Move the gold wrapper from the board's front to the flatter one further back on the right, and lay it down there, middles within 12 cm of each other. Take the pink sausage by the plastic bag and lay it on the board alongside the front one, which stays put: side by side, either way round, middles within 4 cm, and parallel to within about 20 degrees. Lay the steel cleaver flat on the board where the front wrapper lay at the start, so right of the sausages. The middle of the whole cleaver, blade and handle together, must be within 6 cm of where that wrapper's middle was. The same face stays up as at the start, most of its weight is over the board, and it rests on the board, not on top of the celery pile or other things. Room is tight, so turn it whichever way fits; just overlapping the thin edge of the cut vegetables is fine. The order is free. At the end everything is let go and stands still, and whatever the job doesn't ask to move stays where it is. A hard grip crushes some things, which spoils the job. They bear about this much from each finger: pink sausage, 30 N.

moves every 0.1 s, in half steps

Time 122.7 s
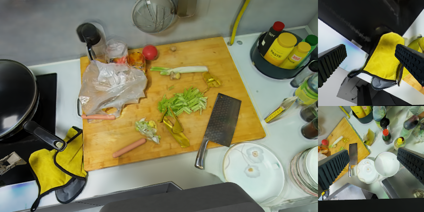C563 R627608287490583554587534464077e665562194 L386679281500597526565480574076e352648235

R499498504e496494501
R496494515501500496500e484480510
R489490531500500490500e470460522
R482488548501498484500e452444535
R472490562501494480500e438434547
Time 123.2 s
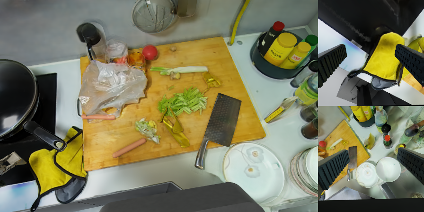C563 R624606296496584555590527465077e657554200 L386679281500597526565480574076e352648235

R458496576499490478500e423428565
R442506588498486473500e408428583
R425520593498480471500e396438597
R399540600496474471500e386452610
R378564596494468473500e376468622
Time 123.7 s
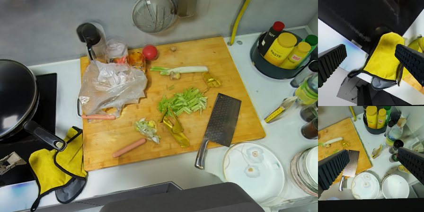C563 R602611321506584554599503483077e631539224 L386679281500597526565480574076e352648235

R357590585492460474500e373490624
R340616568489456478500e371512623
R327636542486452484500e374532616
R320650512485450490500e381550603
R325652483485452494500e389560586
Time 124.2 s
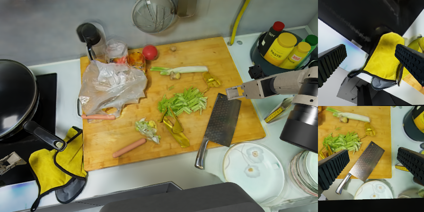C563 R556645333496588546595489528077e598545254 L386679281500597526565480574076e352648235

R331650455482454497500e398568571
R346638435482460501500e412568557
R370618427483466505500e429562539
R392594426485470506500e443554527
R424566440489478504500e461540516
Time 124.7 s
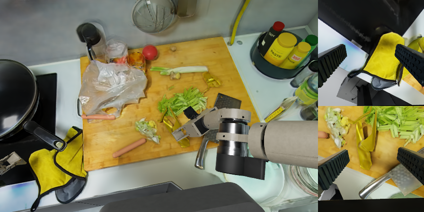C563 R520676316481594529581499559077e578560267 L386679281500597526565480574076e352648235

R457538463493488503500e476522508
R486514488e491508503
R496502497
hold
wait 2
R502510502502500500494
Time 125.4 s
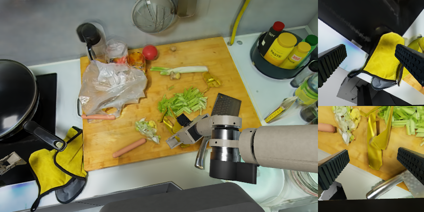C563 R517680313479594527579500561076e575563268 L386679281500597526565480574076e352648235

R501520504502500500494
R503522505500500500489
R502522502500500500489
R502522502500500498489
R502524502500500500489e498516514
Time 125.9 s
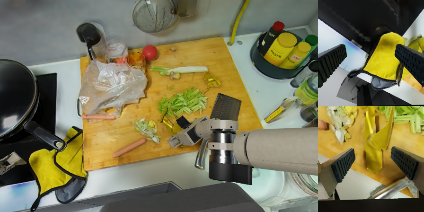C563 R517686314479594527579500562060e572566268 L386679281500597526565480574076e352648235

R502524500500500500493e500516514
R502524500
R500524500
R500522500
R500512500
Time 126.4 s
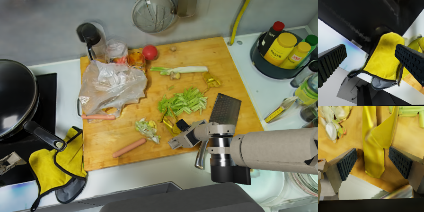C563 R517692314479594527579500562055e571569270 L386679281500597526565480574076e352648235

R500504500500500500494
R500500500500500500494
R500500500500500500489
R500500500500500500489
R500500500500500500489
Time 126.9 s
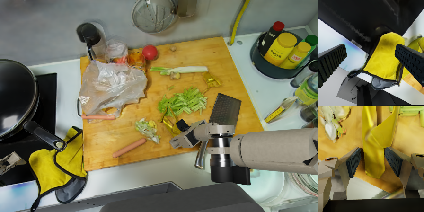C563 R517692314479594527579500562041e570570270 L386679281500597526565480574076e352648235

R500500500500500500489
R500500500500500500489
R500500500500500500489
R500500500500500500489
R500500500500500500494
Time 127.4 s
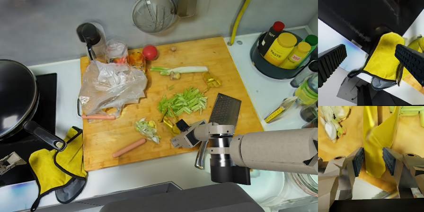C563 R517692314479594527579500562033e571570270 L386679281500597526565480574076e352648235

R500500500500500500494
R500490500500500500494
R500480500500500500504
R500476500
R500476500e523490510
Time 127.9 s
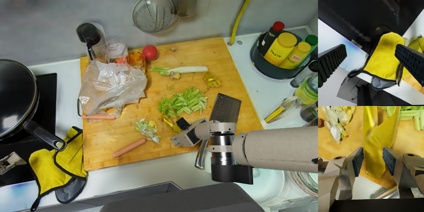C563 R517688314479594527579499562033e573568270 L386679281500597526565480574076e352648235

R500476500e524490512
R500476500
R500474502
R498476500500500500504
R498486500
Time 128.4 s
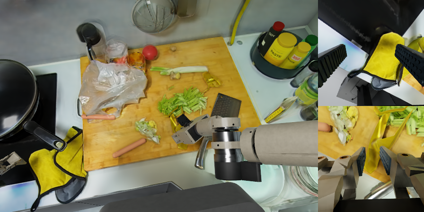C563 R517682314479594527579500561024e577565271 L386679281500597526565480574076e352648235

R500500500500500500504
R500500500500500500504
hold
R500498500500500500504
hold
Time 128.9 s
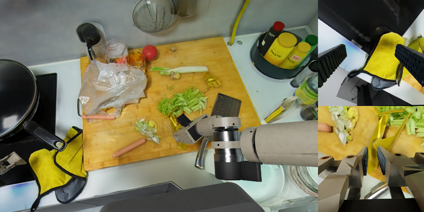C563 R517682314479594527579500561015e577565271 L386679281500597526565480574076e352648235

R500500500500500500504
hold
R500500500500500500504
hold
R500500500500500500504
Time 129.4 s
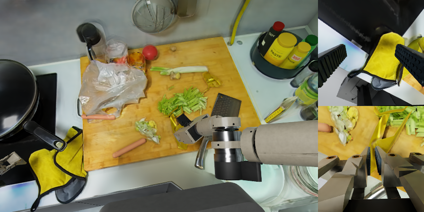C563 R517682314479594527579500561007e577565271 L386679281500597526565480574076e352648235

hold
R500500500500500500504
hold
R500500500500500500504
hold
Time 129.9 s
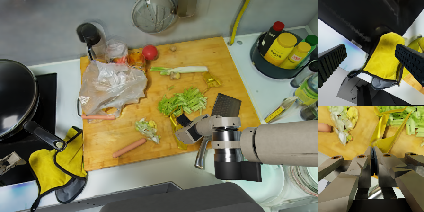C563 R517682314479594527579500561000e577565271 L386679281500597526565480574076e352648235

R500500500500500500504
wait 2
R500500500500514500540
R500500498498530500540
R498498498500534500540
R498498498500534500527
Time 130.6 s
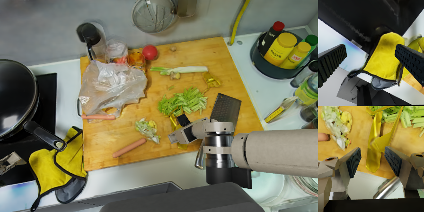C563 R517681314486594530590500543046e572565267 L386679281500597526565480574076e352648235

R500500498500534500514e478506486
R498500498502534500506
R498500498502518500500
hold
hold
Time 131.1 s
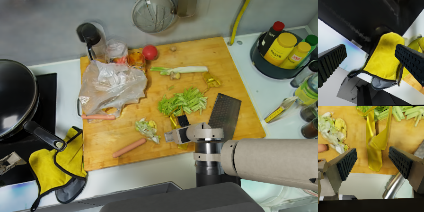C563 R517681314491594534597500526055e568566264 L386679281500597526565480574076e352648235

hold
R502508500500498500500
R502516500500494500500
R502512500
R502512500e507508517
R502514500500498500500e509510522
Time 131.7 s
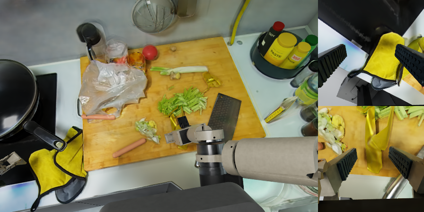C563 R518684314490594534596500529055e568567266 L386679281500597526565480574076e352648235

R502514498
R500512500498498500500
R500510500
R500510500
R502510500
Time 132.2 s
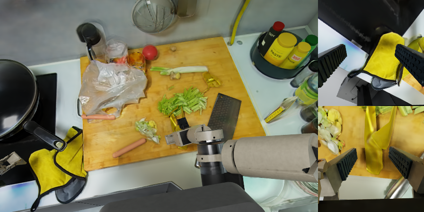C563 R518687314490594532596500530055e569569268 L386679281500597526565480574076e352648235

R500510500e508508515
R500508500e511508518
R500508498
R500506500500498500500
R500506500
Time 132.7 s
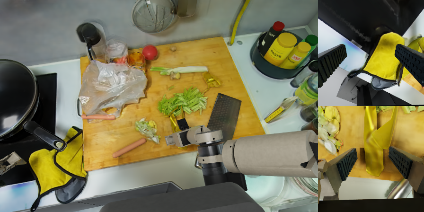C563 R518689314490594533595500530055e570571271 L386679281500597526565480574076e352648235

R500506500
R500504500e510506516
R500504500e513508518
R500506498
R500506498
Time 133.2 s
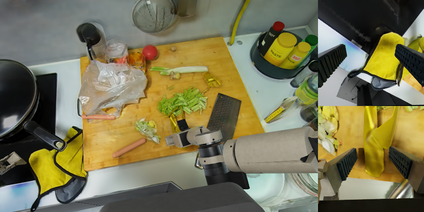C563 R518691314490594533595500531055e571572273 L386679281500597526565480574076e352648235

R500504500
R500504500
R500504500e510508516
R500506500e513510518
R500506498
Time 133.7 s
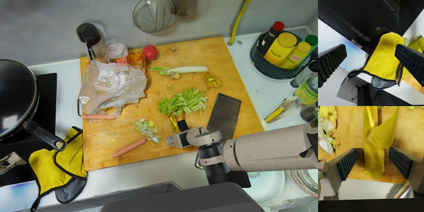C563 R518692314490594533595500531055e572574275 L386679281500597526565480574076e352648235

hold
R500502500500500500495
R500500500500500500495
R500500500500500500492
R500500500500500500492
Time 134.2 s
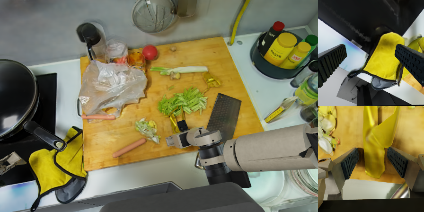C563 R518692314490594532595500531048e572574275 L386679281500597526565480574076e352648235

R500500500500500500492
R500500500500500500492
R500500500500500500492
R500500500500500500492
R500500500500500500492
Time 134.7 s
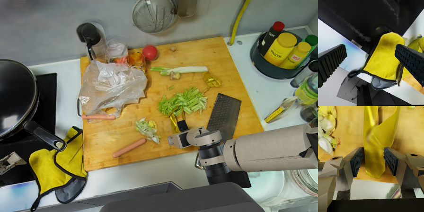C563 R518692314490594532595500531035e572574275 L386679281500597526565480574076e352648235

R500500500500500500492
R500500500500500500492
R500500500500500500492
R500500500500500500495
R500500500500500500495
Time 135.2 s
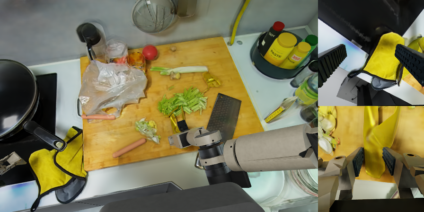C563 R518692314490594532595500531032e572574275 L386679281500597526565480574076e352648235

R500500500500500500506
hold
hold
hold
R500490500
R500480500
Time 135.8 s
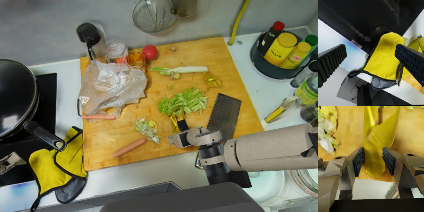C563 R518691314490594532595500531032e572573275 L386679281500597526565480574076e352648235

R500476500
R500476500
R500474500
R500476500e519494511
R500476502e520496513
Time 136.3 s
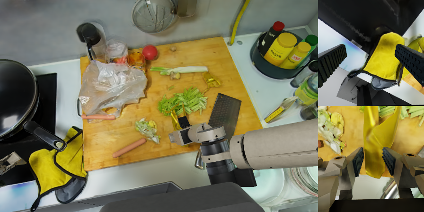C563 R518684314490594533595500531032e576571276 L386679281500597526565480574076e352648235

R498476500
R498486500
hold
hold
hold
R501498506e506500503
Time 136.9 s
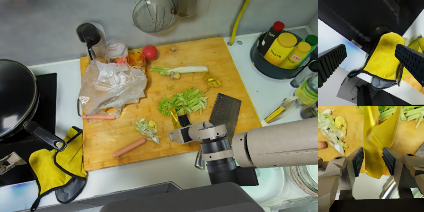C563 R518681314490594533595500531032e578570277 L386679281500597526565480574076e352648235

R506494527500498502500e520506517
R514488555499496506500e541512535
R528486579497496508500e559520548
R549488601497498506500e571528554
R571494614499498504500e581536553
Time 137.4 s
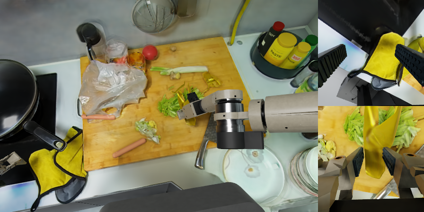C563 R526678334484594531594504534032e592575287 L386679281500597526565480574076e352648235

R596504620e591542551
R623512621502504500500e594544543
R636520611e592544533
R643524593501504496500e583542523
R634524572499506494500e571536515
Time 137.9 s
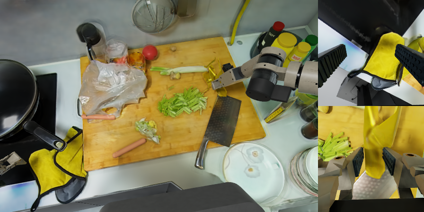C563 R560682363487594532594502533032e614586296 L386679281500597526565480574076e352648235

R606522549499504494500e551528508
R561514526e530516503
R523506510e512506500
R504500501
hold
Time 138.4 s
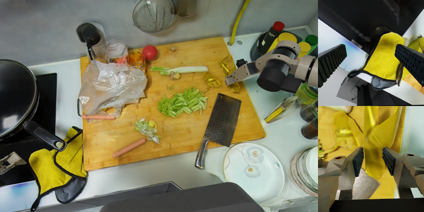C563 R572685368489594532595500532032e621589297 L386679281500597526565480574076e352648235

hold
hold
R500510500
R500520500
R502524500
R500524500e484498499
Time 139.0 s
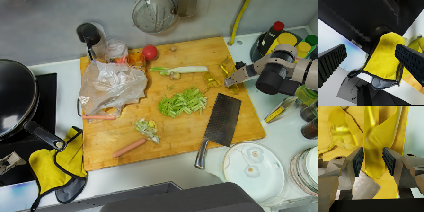C563 R572689368489594532595500532032e620591298 L386679281500597526565480574076e352648235

R500522500e482494499
R502518500
R500510500
R500502500500500500514
R500500500500500500512
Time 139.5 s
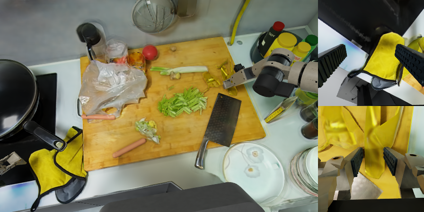C563 R572692368489594532595500532039e618591298 L386679281500597526565480574076e352648235

R500500500500500500508
hold
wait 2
R500490500
R500482500
R500478500
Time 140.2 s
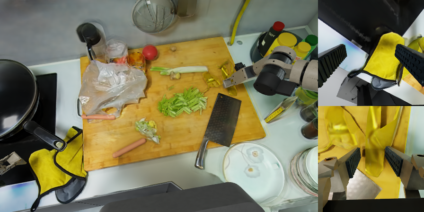C563 R572689368489594532595500532043e618589297 L386679281500597526565480574076e352648235

R500478500
R500478500
R500478500e491480493
R500478500e489478492
R500476502
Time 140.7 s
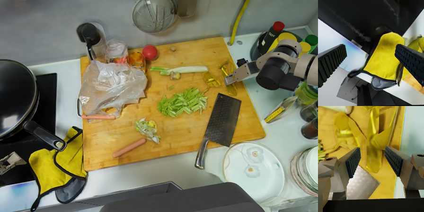C563 R572683368489594532595500532043e617585296 L386679281500597526565480574076e352648235

R500486502
hold
hold
hold
R493500493498502500500e494496499
R472498473493508503500e483488495
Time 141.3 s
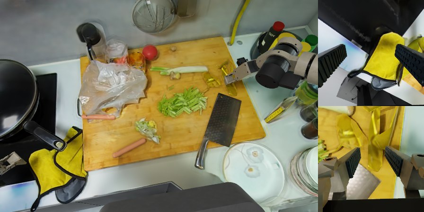C563 R570682367489594531595501530043e615584295 L386679281500597526565480574076e352648235

R445494449489518508500e467478491
R429492424484526510500e454470485
R424490405481530507500e443464479
R426490393477534504500e434462471
R431492384478538501500e428462466
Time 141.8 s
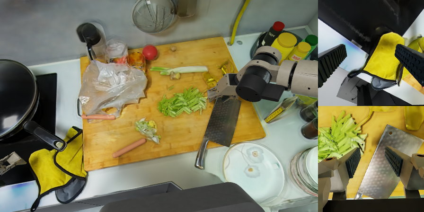C563 R551680342490598516599511499043e602575290 L386679281500597526565480574076e352648235

R444492380478540497500e431462461
R459494386481540493500e436466458
R473496401485538492500e442472458
R483498414487532492500e452476460
R492500438491524493500e464484470
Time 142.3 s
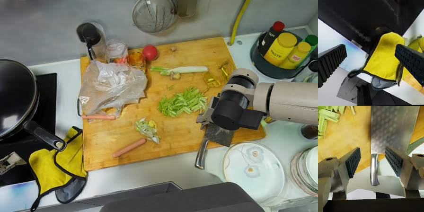C563 R543680314499600502593502464043e587567280 L386679281500597526565480574076e352648235

R497500467497514495500e480492483
R500500488e493496493
hold
hold
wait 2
R499508496
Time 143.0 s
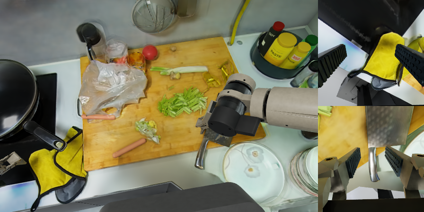C563 R542680311500600502592500460043e585566278 L386679281500597526565480574076e352648235

R497516491
R495518491
R495518491
R497520491
R497520491
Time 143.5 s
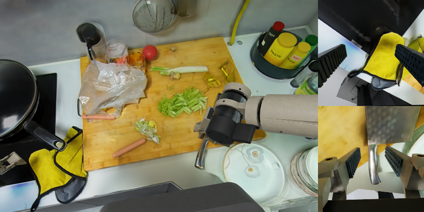C563 R541685309500600502592500460043e583568278 L386679281500597526565480574076e352648235

R497520491
R499520494
R500520498
R500522498
R500522498
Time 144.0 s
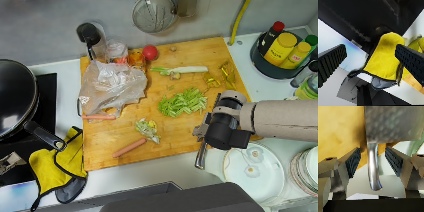C563 R541690308500600502592500460043e581570278 L386679281500597526565480574076e352648235

R500520500
R500512500
R500504500500500500460
R500500500500500500460
R500500500500500498469
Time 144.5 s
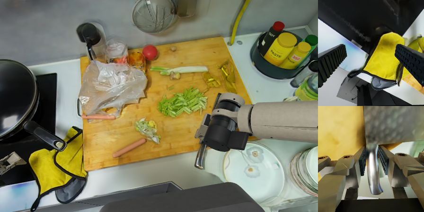C563 R541692308501600502592500460021e580572279 L386679281500597526565480574076e352648235

R500500500500500500480
R500500500500500500479e507502505
R502500500500500500479
R500490500
R500480500
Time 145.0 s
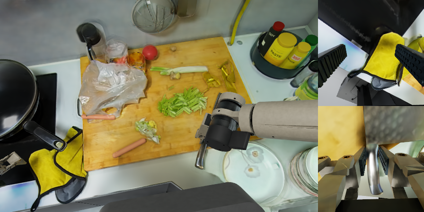C563 R541691308501600501592500460022e581571279 L386679281500597526565480574076e352648235

R500478500
R500478502
R500478502
R500478500
R500476500
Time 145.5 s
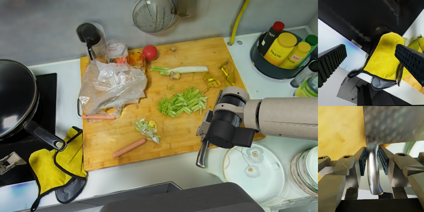C563 R541685308501600501592500460022e582568278 L386679281500597526565480574076e352648235

R500478502
R500488502
R500496502
hold
hold
R489500506502514500490
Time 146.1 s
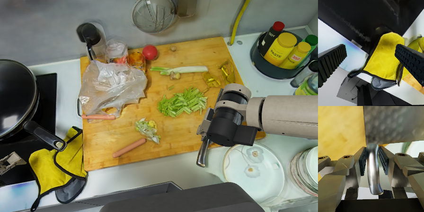C563 R540683308500600502591500458022e583567277 L386679281500597526565480574076e352648235

R478500511504528503490
R478500509503526505490
R478500509501522504490
R478500511502522502490
R476500508504522503490
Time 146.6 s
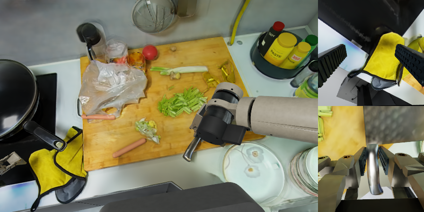C563 R534683311498600504578505438022e578568275 L386679281500597526565480574076e352648235

R476500508503520505490
R476500508501520504490
R476500508501518504490
R476500508503516505490
R478500509501516504490e499508506
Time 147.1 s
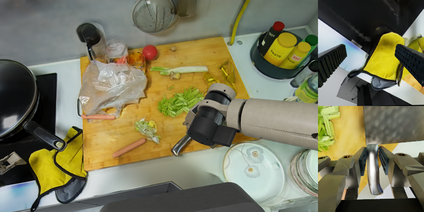C563 R527683313494600507566509425022e574570274 L386679281500597526565480574076e352648235

R478500509501516504490e500510510
R477500506501516504490
R477500506501516504490
R476502508501516504490
R476502508501516504490
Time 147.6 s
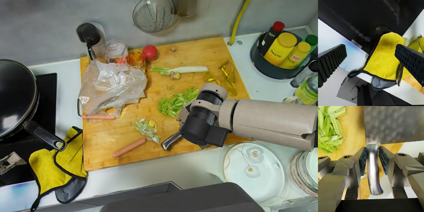C563 R521683315491599510553513416022e572573274 L386679281500597526565480574076e352648235

R487500504501510504490
R487500504501510504490
R480500509501514504490
R478500509501514504490e498514510
R478500509499516504490e500514512
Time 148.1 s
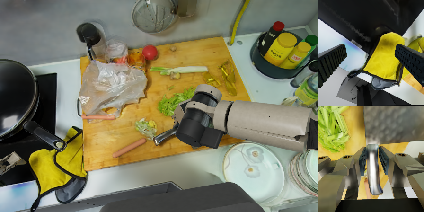C563 R516683317488599512541516410022e570574274 L386679281500597526565480574076e352648235

R477502506499516506490
R476502508501516506490
R478500511501518504490
R476500510499520506490
R478500509499518506490e497514508
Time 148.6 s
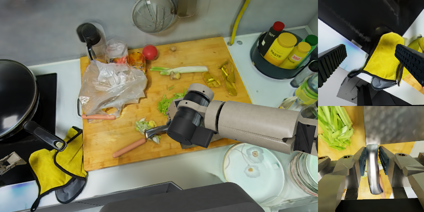C563 R509683320485598515525518405022e567578274 L386679281500597526565480574076e352648235

R480500509499520506490
R478502511499522508490
R478502513499524508490
R482500513497528508490
R484500514495530507490
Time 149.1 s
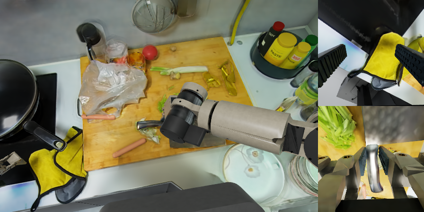C563 R503683323481597517500517401022e565581274 L386679281500597526565480574076e352648235

R490502513495528505490
R496502514493528503490
R502502514493530505490e506514515
R506504511493532507490e514506516
R513504510493530505490
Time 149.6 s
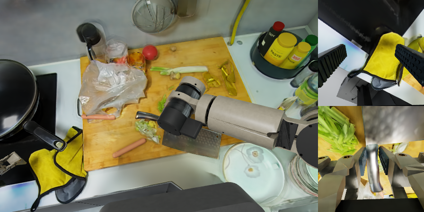C563 R503683326481597516472510405022e565584276 L386679281500597526565480574076e352648235

R517502511495528503490
R513500508498518502490
R513500506498514502490
R515502506495516503490e520496515
R517502507496514501490e520496515
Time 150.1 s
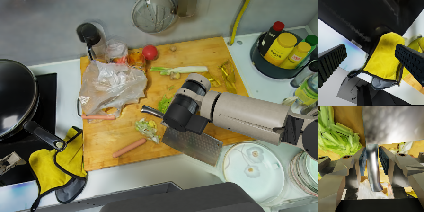C563 R506683328481597516456506411022e567583278 L386679281500597526565480574076e352648235

R512502504498512502490
R506506503
R504510501
R502510500
R502508502
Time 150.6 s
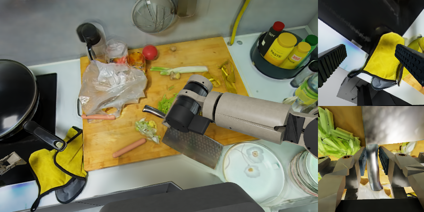C563 R507685328481597516452505412022e568584279 L386679281500597526565480574076e352648235

R502506502
R502506500e510506512
R502506500e512506514
R500506500
R500506500
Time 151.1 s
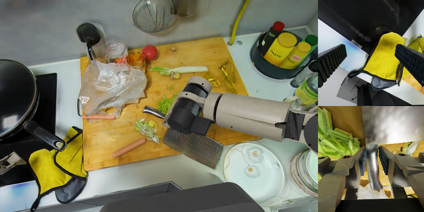C563 R507687328481597516452505412022e569585280 L386679281500597526565480574076e352648235

R502506500
R502506500
R502506502
R502504502
R502504500
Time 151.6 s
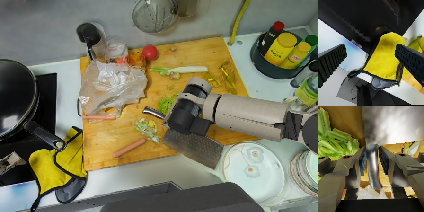C563 R507688328481597516452505412022e569586281 L386679281500597526565480574076e352648235

R502504500e510506512
R502504500e510508512
R500506500
R500506502
R500504500
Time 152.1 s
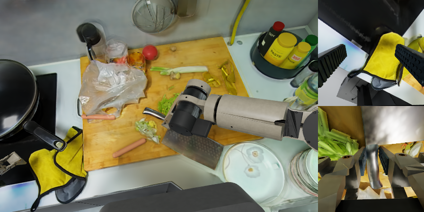C563 R507689328481597516452505412022e570587282 L386679281500597526565480574076e352648235

R502504500
R502504502
hold
hold
hold
hold
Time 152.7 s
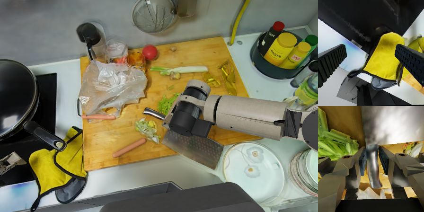C563 R507689328481597516452505412022e570587282 L386679281500597526565480574076e352648235

R502500500500500500514
R500500500500500500510
R500500500500500500509
hold
hold
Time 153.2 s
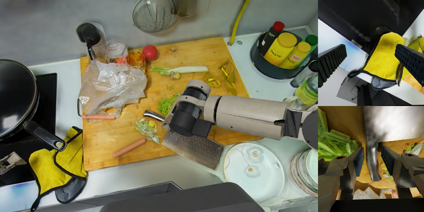C563 R507690328481597516452505412031e570587282 L386679281500597526565480574076e352648235

hold
R500492500
R500482500
R500480500
R500480500
R500480500
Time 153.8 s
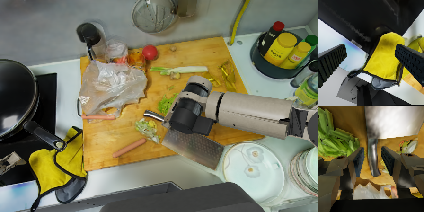C563 R508685328481597516452505412031e571585281 L386679281500597526565480574076e352648235

R500480500
R500482500500500500519
R500480500500500500519
R498488500500498500513e509500507
Re509504509
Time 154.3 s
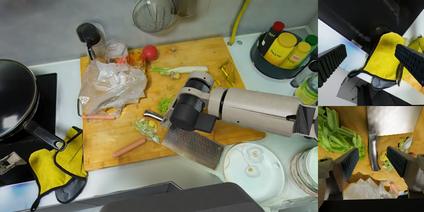C563 R507681329481597516453506412049e572583282 L386679281500597526565480574076e352648235

hold
hold
hold
R519494507500498498500e514490504
R561472522503490496500e548468514
R599448530505480495500e585442515
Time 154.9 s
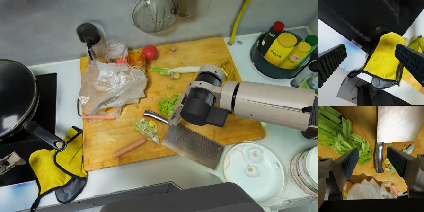C563 R517677331482597516459507409049e579579283 L386679281500597526565480574076e352648235

R617434527505476497500e604432508
R605436514504478499500e601436500
R568454505504486501500e570458495
R526480500e527484496
R506496501
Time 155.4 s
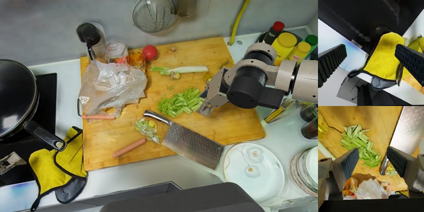C563 R535666333481597516471510405049e597567284 L386679281500597526565480574076e352647235

hold
hold
hold
L500490500500500500468
L500478500500500500468
L500484502500500500475
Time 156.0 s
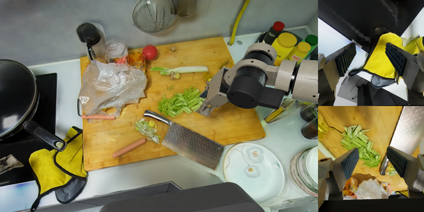C563 R535666333481597516472510405049e597567284 L386677281500597526565480574047e352646236

L500496502500500500493e488486496
Le487488494
hold
hold
hold
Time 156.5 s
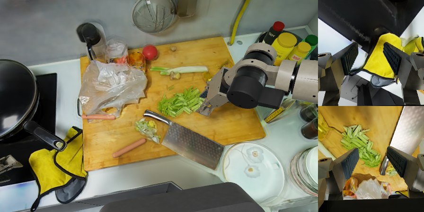C563 R535666333481597516472510405049e597567284 L386676281500597526565480574043e351644236

hold
hold
L504496503502504500500e498496500
L511484510502514498500e497488504
L517468521504528499500e496478510
L524454528509538497500e494468513
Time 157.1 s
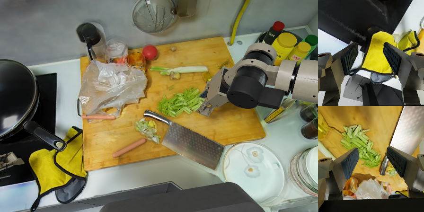C563 R535666333481597516472510405049e597567284 L390671285505596528576478562043e350641237

L530440531511544498500e494460513
L533432532514550498500e494454515
L535426532519552497500e492452511
L534422528518550499500e493452509
L533424521518546499500e494454509
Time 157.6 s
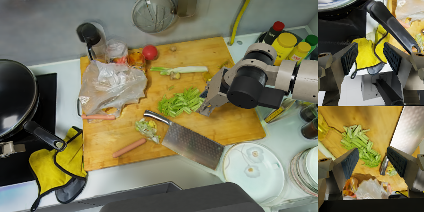C563 R535666333481597516472510405049e597567284 L399652292523591536594470516043e348629240

L530434517518538499500e495462505
L520448511514528500500e497470504
L511470506508516501500e500482502
L506488503502506500500e500494500
hold
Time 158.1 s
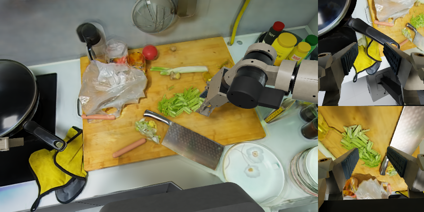C563 R535666333481597516472510405049e597567284 L403643295529588538595470496043e348623241

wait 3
L502500500e500502498
L505500505502504500500e504502503
L512498512502510500500e509500509
L520498517502514500500e514498516
L527500522502518502500e519498521
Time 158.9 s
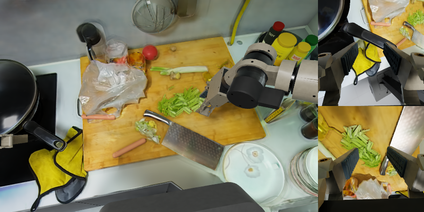C563 R535666333481597516472510405049e597567284 L406643298532587537595471487043e350623244

L532500527502522502500e524496526
L535500532504524503500e528496529
L539504536505526505500e533496532
L544508539505530507500e539496534
L548510540505532507500e543496535
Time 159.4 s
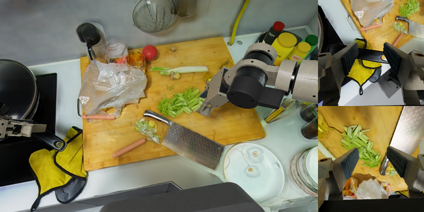C563 R535666333481597516472510405049e597567284 L417644307537587532589476462043e359622252

L548514542505532507500e545498533
L548520542507534509500e549498534
L552526543506534511500e554500533
L552530543506534511500e558500531
L550534540508536511500e558500529
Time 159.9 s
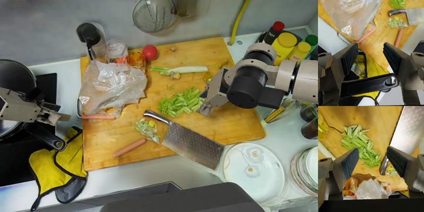C563 R535666333481597516472510405049e597567284 L430650320538589526573488433043e374622261

L549538538508536513500e561500526
L545542533505536517500e563500524
L542544531507536517500e563500522
L540546529507534517500e560504518
L537548524505534517500e561504514
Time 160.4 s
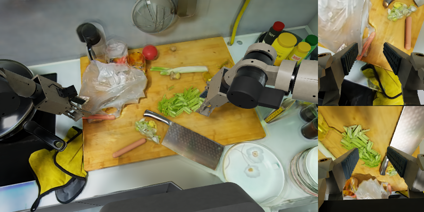C563 R535666333481597516472510405049e597567284 L441662329531593520547503412043e390622266

L533546521507534517500e561504512
L528546517507532519500e557506509
L524546514505530519500e556504507
L520540511503530517500e552502504
L517536509503528517500e548502502
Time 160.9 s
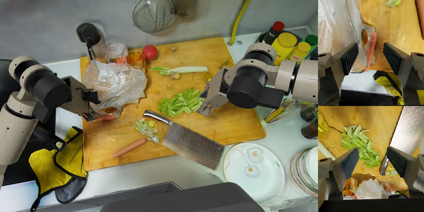C563 R535666333481597516472510405049e597567284 L448674333520596517516514402043e405623268

L513532506503524517500e540504500
L509528506504520515500e536504500
L507522505502518512500e531506499
L506520501501514508500e525504498
L504512501501510506500e514506498
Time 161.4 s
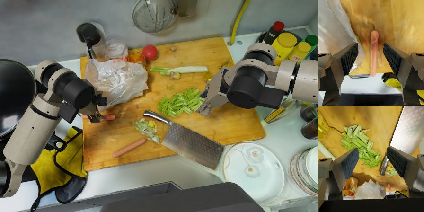C563 R535666333481597516472510405049e597567284 L450680334512598517498517401043e413624268

L502508500501506504500e510502500
Le502502500
hold
hold
hold
hold
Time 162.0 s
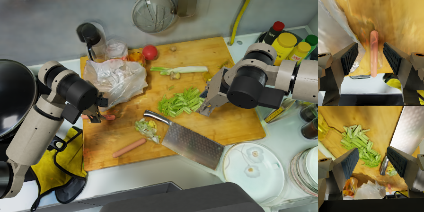C563 R535666333481597516472510405049e597567284 L450680334511598517496518402043e414625268

L496506499500500500494
L492512499502500500494
L490514498504498499489
L490514498504498499490
L492510499502498500493e503520496
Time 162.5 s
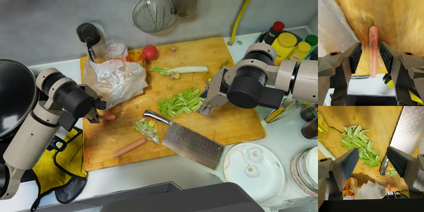C563 R535666333481597516472510405049e597567284 L448683334511597520497520402031e410629267

L496510499e509518495
L500514498
L498512500
L498508500
L498508500
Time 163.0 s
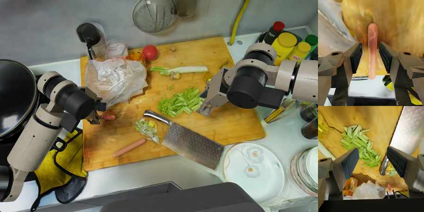C563 R535666333481597516472510405049e597567284 L447686334511597520497520402030e411632267

L498510500
L500508500
L500506500
L500506500
L500506500
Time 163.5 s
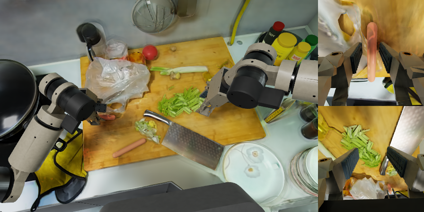C563 R535666333481597516472510405049e597567284 L447688334511597520497520402030e410633266

L500506500
L500506500
L500506500
L500504500
L500504500
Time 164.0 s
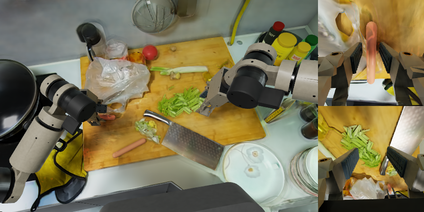C563 R535666333481597516472510405049e597567284 L447689334511597520497520402030e410634266

L500504502e507512497
L500504500e507512497
L502506498
L500506500
L498506500
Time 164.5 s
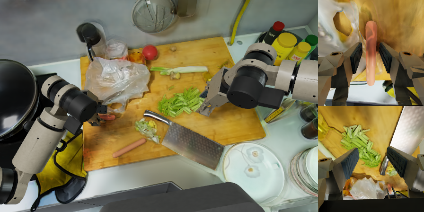C563 R535666333481597516472510405049e597567284 L447691334511597520497520402030e411635266

L500504500
L500502500502500500494
L500500500502500500494
L500500500500500500489
L500500500500500500489
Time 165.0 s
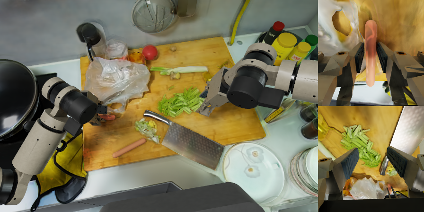C563 R535666333481597516472510405049e597567284 L447691334511597521497521402020e411636266

L500500500500500500489
L500500500500500500491
L500500500500500500493
hold
hold
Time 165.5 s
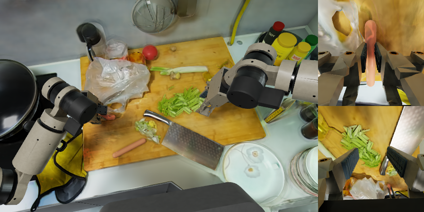C563 R535666333481597516472510405049e597567284 L447691334511597521497521402012e411636266

hold
L500500500500500500504
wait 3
L501490496
L501480492
L503478492
L504478490
L504480488
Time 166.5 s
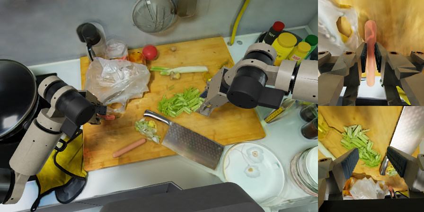C563 R535666333481597516472510405049e597567284 L448686332511597521497521402012e410635266

L506480487
L506480487
L506480489
L503488492
hold
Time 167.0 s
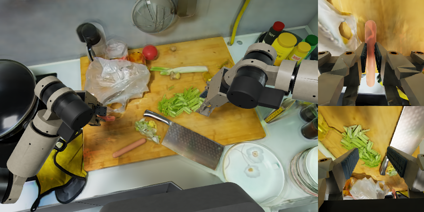C563 R535666333481597516472510405049e597567284 L449682329511597521497521402012e410634266

hold
hold
L504500499498496500500e504498501
L520502489496488497500e516498501
L540502478492478497500e531500499
L554504468488470496500e543496497
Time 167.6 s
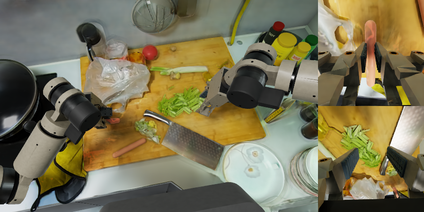C563 R535666333481597516472510405049e597567284 L455682325510598517510516402012e415634266

L560502463488464496500e548498493
L561504459488462496500e550498492
L559504457490464498500e550500490
L551504457490470500500e544498489
L538504467492476501500e534498491
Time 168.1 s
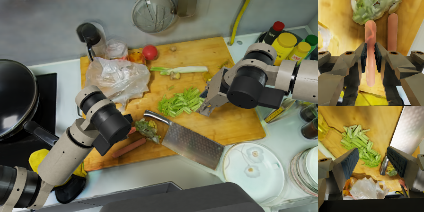C563 R535666333481597516472510405049e597567284 L470684314507599510543506410012e427633264

L523502481496486499500e521500495
L509500491e507502497
hold
hold
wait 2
L500510500
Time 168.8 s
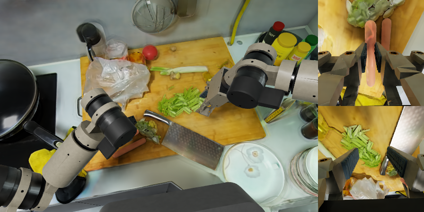C563 R535666333481597516472510405049e597567284 L472684312507599509546505411012e429634263

L500520502
L498522500
L498522500
L500522500
L500520500
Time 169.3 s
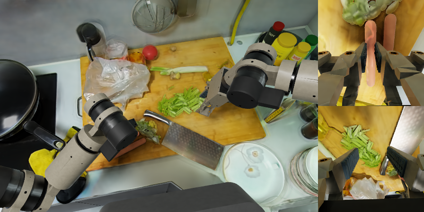C563 R535666333481597516472510405049e597567284 L471690313507599509546505411012e429637262

L500510500
L500502500500500500514e489496504
L500500500500500500514e489494504
L498500502502500502510
hold
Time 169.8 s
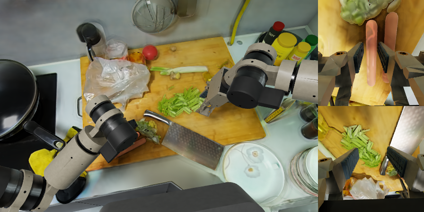C563 R535666333481597516472510405049e597567284 L471691313507599510546506412025e427637263

hold
hold
hold
L500490500
L500482500
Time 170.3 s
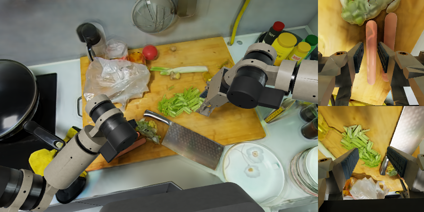C563 R535666333481597516472510405049e597567284 L471689313507599510546506411025e428636263

L500480500
L500478500
L500478500500500500507
L500480500500500500507
L500480500500500500523e491478509
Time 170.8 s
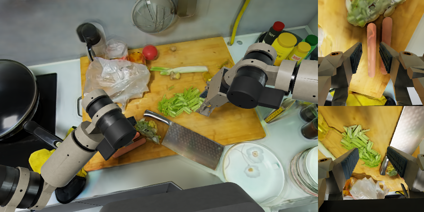C563 R535666333481597516472510405049e597567284 L472684312507599509546505411033e428633264

L500478500500498500520e491478509
L497486504500498500513
hold
hold
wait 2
L500492498502502500500e496502501
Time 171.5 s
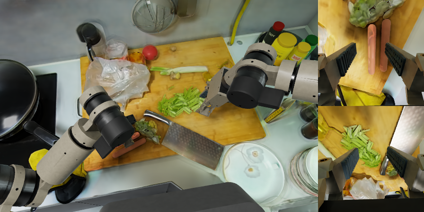C563 R535666333481597516472510405049e597567284 L471681312507599510546505411049e426630265

L497470491506502499500e488502502
L488448488511500496500e477502504
L482438487513500496500e473502504
L479440491513498496500e477500504
L483460495511498496500e484500501
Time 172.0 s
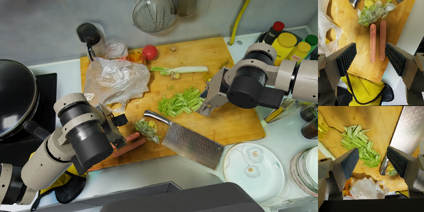C563 R535666333481597516472510405049e597567284 L468668310510598520547513412049e422630265

L492486499e494502501
hold
hold
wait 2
R499502506502498498500e496502501
R501504520507494497500e495506503
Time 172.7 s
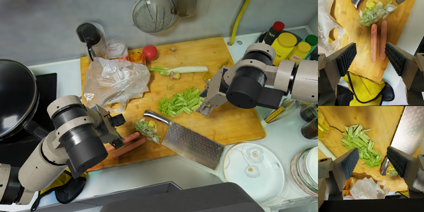C563 R535666335481597517473512405049e596568284 L467667310510597521547514413049e421631265

R502506539513488496500e495510507
R503506555519480495500e494514509
R503506571526474492500e494520511
R501508581530470489500e492526515
R498506587533464485500e489530517
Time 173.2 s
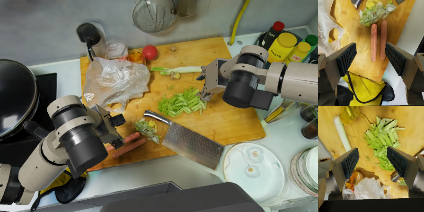C563 R535667354483592536498536407049e595573287 L467667310510597521547514413049e421631265

R494504592535458481500e487534516
R488502589538454478500e487536516
R482502586539450474500e487538516
R475502579537446471500e487540516
R466502572539442468500e490540515
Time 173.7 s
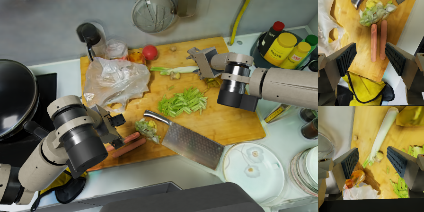C563 R530667378480578559550560438049e592583291 L467667310510597521547514413049e421631265

R461504557540442466500e490540513
R455508543536440463500e490540513
R453514531534440463500e490542511
R447520518534440463500e491540509
R448528506532442463500e489540508
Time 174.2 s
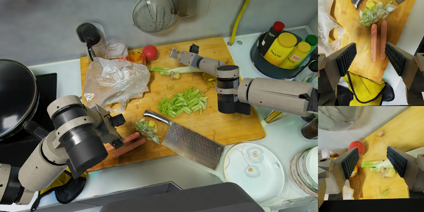C563 R516670388466564569589546502049e589594294 L467667310510597521547514413049e421631265

R448532494528444462500e491540507
R454536487526448464500e491536505
R455538479523452469500e491534503
R463538476521458471500e493530503
R469536477518464475500e494526501
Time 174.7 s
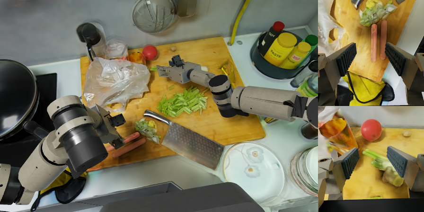C563 R504679383454561565586511551049e587603295 L467667310510597521547514413049e421631265

R477532480513472480500e494520501
R484524483508478485500e496514501
R492514489503488492500e500508500
R498504498e500504500
hold
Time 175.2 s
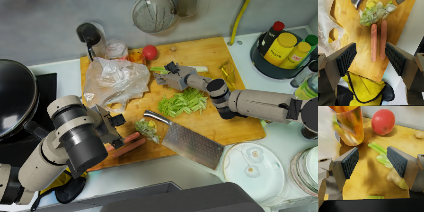C563 R501683380451562562578500562049e586606295 L467667310510597521547514413049e421631265

hold
hold
hold
R495500495
R491500493
R491500493
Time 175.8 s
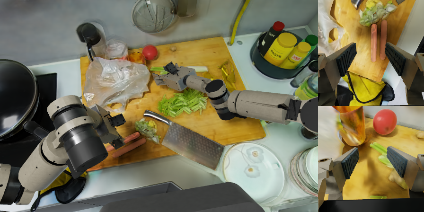C563 R500683379451562562578500562049e586606295 L467667310510597521547514413049e421631265

R491500493
R491500494
R493500495
R493500495
R493500495
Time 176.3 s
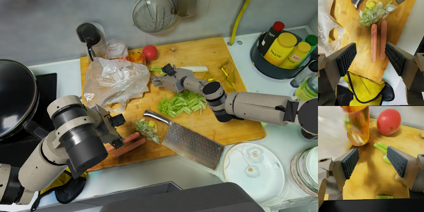C563 R498683378451562562579500562049e584606295 L467667310510597521547514413049e421631265

R495500495
R497500495
R496500497
R494500497
R496500497
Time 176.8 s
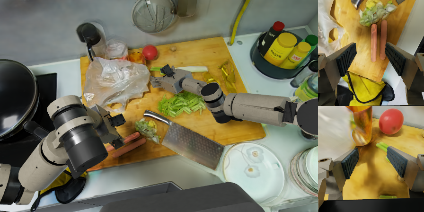C563 R497683377451562562579500562049e583606294 L467667310510597521547514413049e421631265

R498500498
R496500497
R496500497
R496500497
R496500497
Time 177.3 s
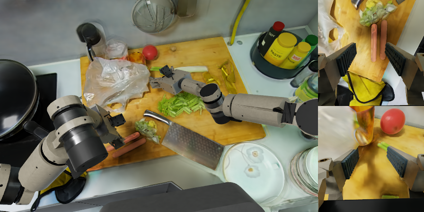C563 R496683376451562562578500562049e583606294 L467667310510597521547514413049e421631265

R497500495
R497500495
R496500497
R496500499
hold
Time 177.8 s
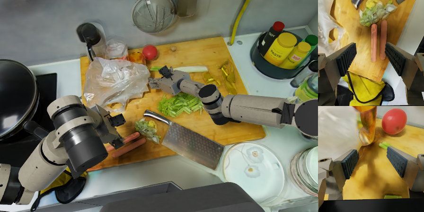C563 R495683376451562562579500562049e582606294 L467667310510597521547514413049e421631265

hold
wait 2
R496500497
R491500494
R490500496
R490500496
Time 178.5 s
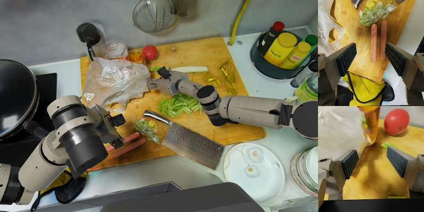C563 R493683375451562562579500562049e581606293 L467667310510597521547514413049e421631265

R492500497
R492500497
R494500497
R494500497
R494500497
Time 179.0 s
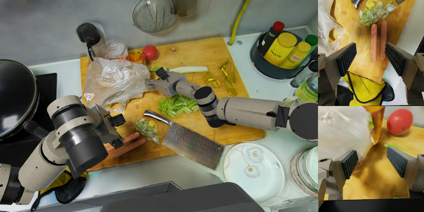C563 R492683374451562562579500562049e579606292 L467667310510597521547514413049e421631265

R494500499
R496500499
R496500497
R496500497
R496500499
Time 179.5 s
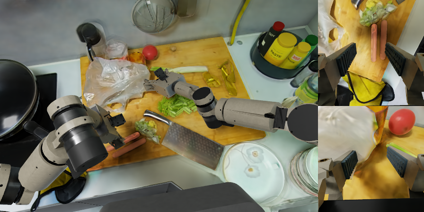C563 R490683374451562562578500562049e578606292 L467667310510597521547514413049e421631265

R496500499
R494500497
R494500497
R496500497
R496500499
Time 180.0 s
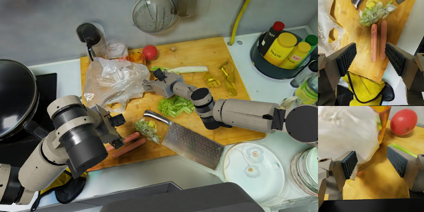C563 R489683373451562562579500562049e577606291 L467667310510597521547514413049e421631265

hold
hold
hold
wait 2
R494500497
R489500494
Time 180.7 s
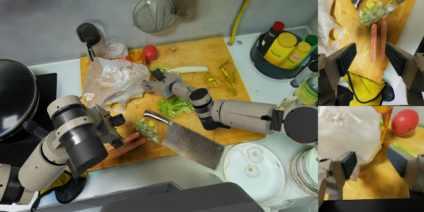C563 R488683373451562562579500562049e576607291 L467667310510597521547514413049e421631265

R489500494
R490500496
R492500497
R492500497
R492500497
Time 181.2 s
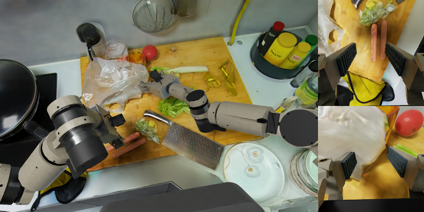C563 R486683372451562562579500562049e574607290 L467667310510597521547514413049e421631265

R494500497
R494500497
R494500497
R496500497
R496500499
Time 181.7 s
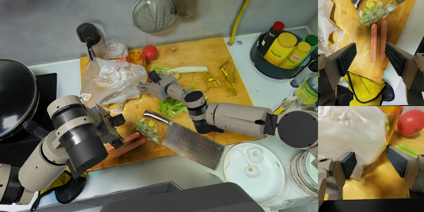C563 R485683371451562562578500562049e573608289 L467667310510597521547514413049e421631265

R494500499
R494500497
R496500497e505506505
R496500497e505508505
R496500497
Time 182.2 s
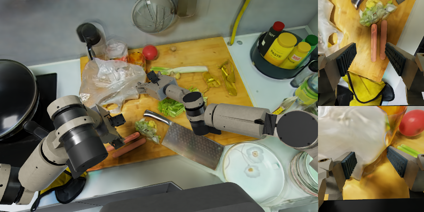C563 R484683371451562562579500562049e573609289 L467667310510597521547514413049e421631265

R496500499
R494500499
R494500497
hold
hold
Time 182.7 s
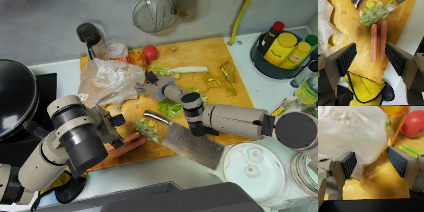C563 R483683370451562562578500562049e573609289 L467667310510597521547514413049e421631265

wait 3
R506498501e506494503
R520490501500498498500e519478509
R542482501499498496500e536458516
R561472499497498493500e550442518
R576466496495498493500e558430515
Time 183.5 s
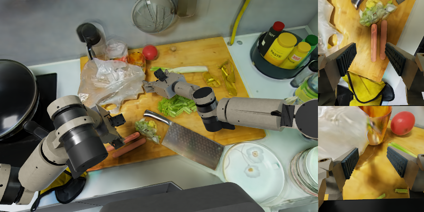C563 R493679369452565559577499564049e581599292 L467667310510597521547514413049e421631265

R583462489495500495500e566424508
R584460483495502495500e564424502
R576462480494504497500e559432495
R560470481494504499500e548448493
R536482489e529470494
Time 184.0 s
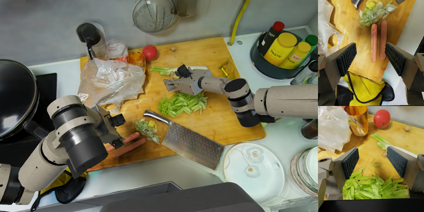C563 R511671364455569557578500562049e595583292 L467667310510597521547514413049e421631265

R513492496e511488498
hold
hold
hold
hold
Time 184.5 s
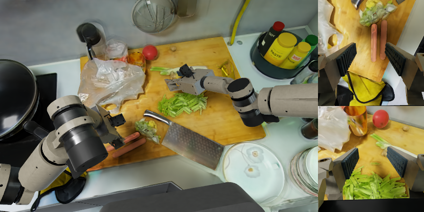C563 R512670364455569557578500562049e596582292 L467667310510597521547514413049e421631265

hold
hold
hold
hold
hold
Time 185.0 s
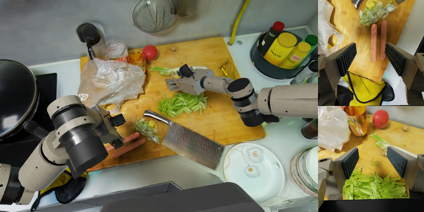C563 R512670364455569557578500562049e596582292 L467667310510597521547514413049e421631265

hold
hold
hold
hold
hold
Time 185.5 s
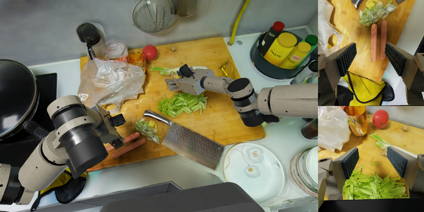C563 R512670364455569557578500562049e596582292 L467667310510597521547514413049e421631265

done
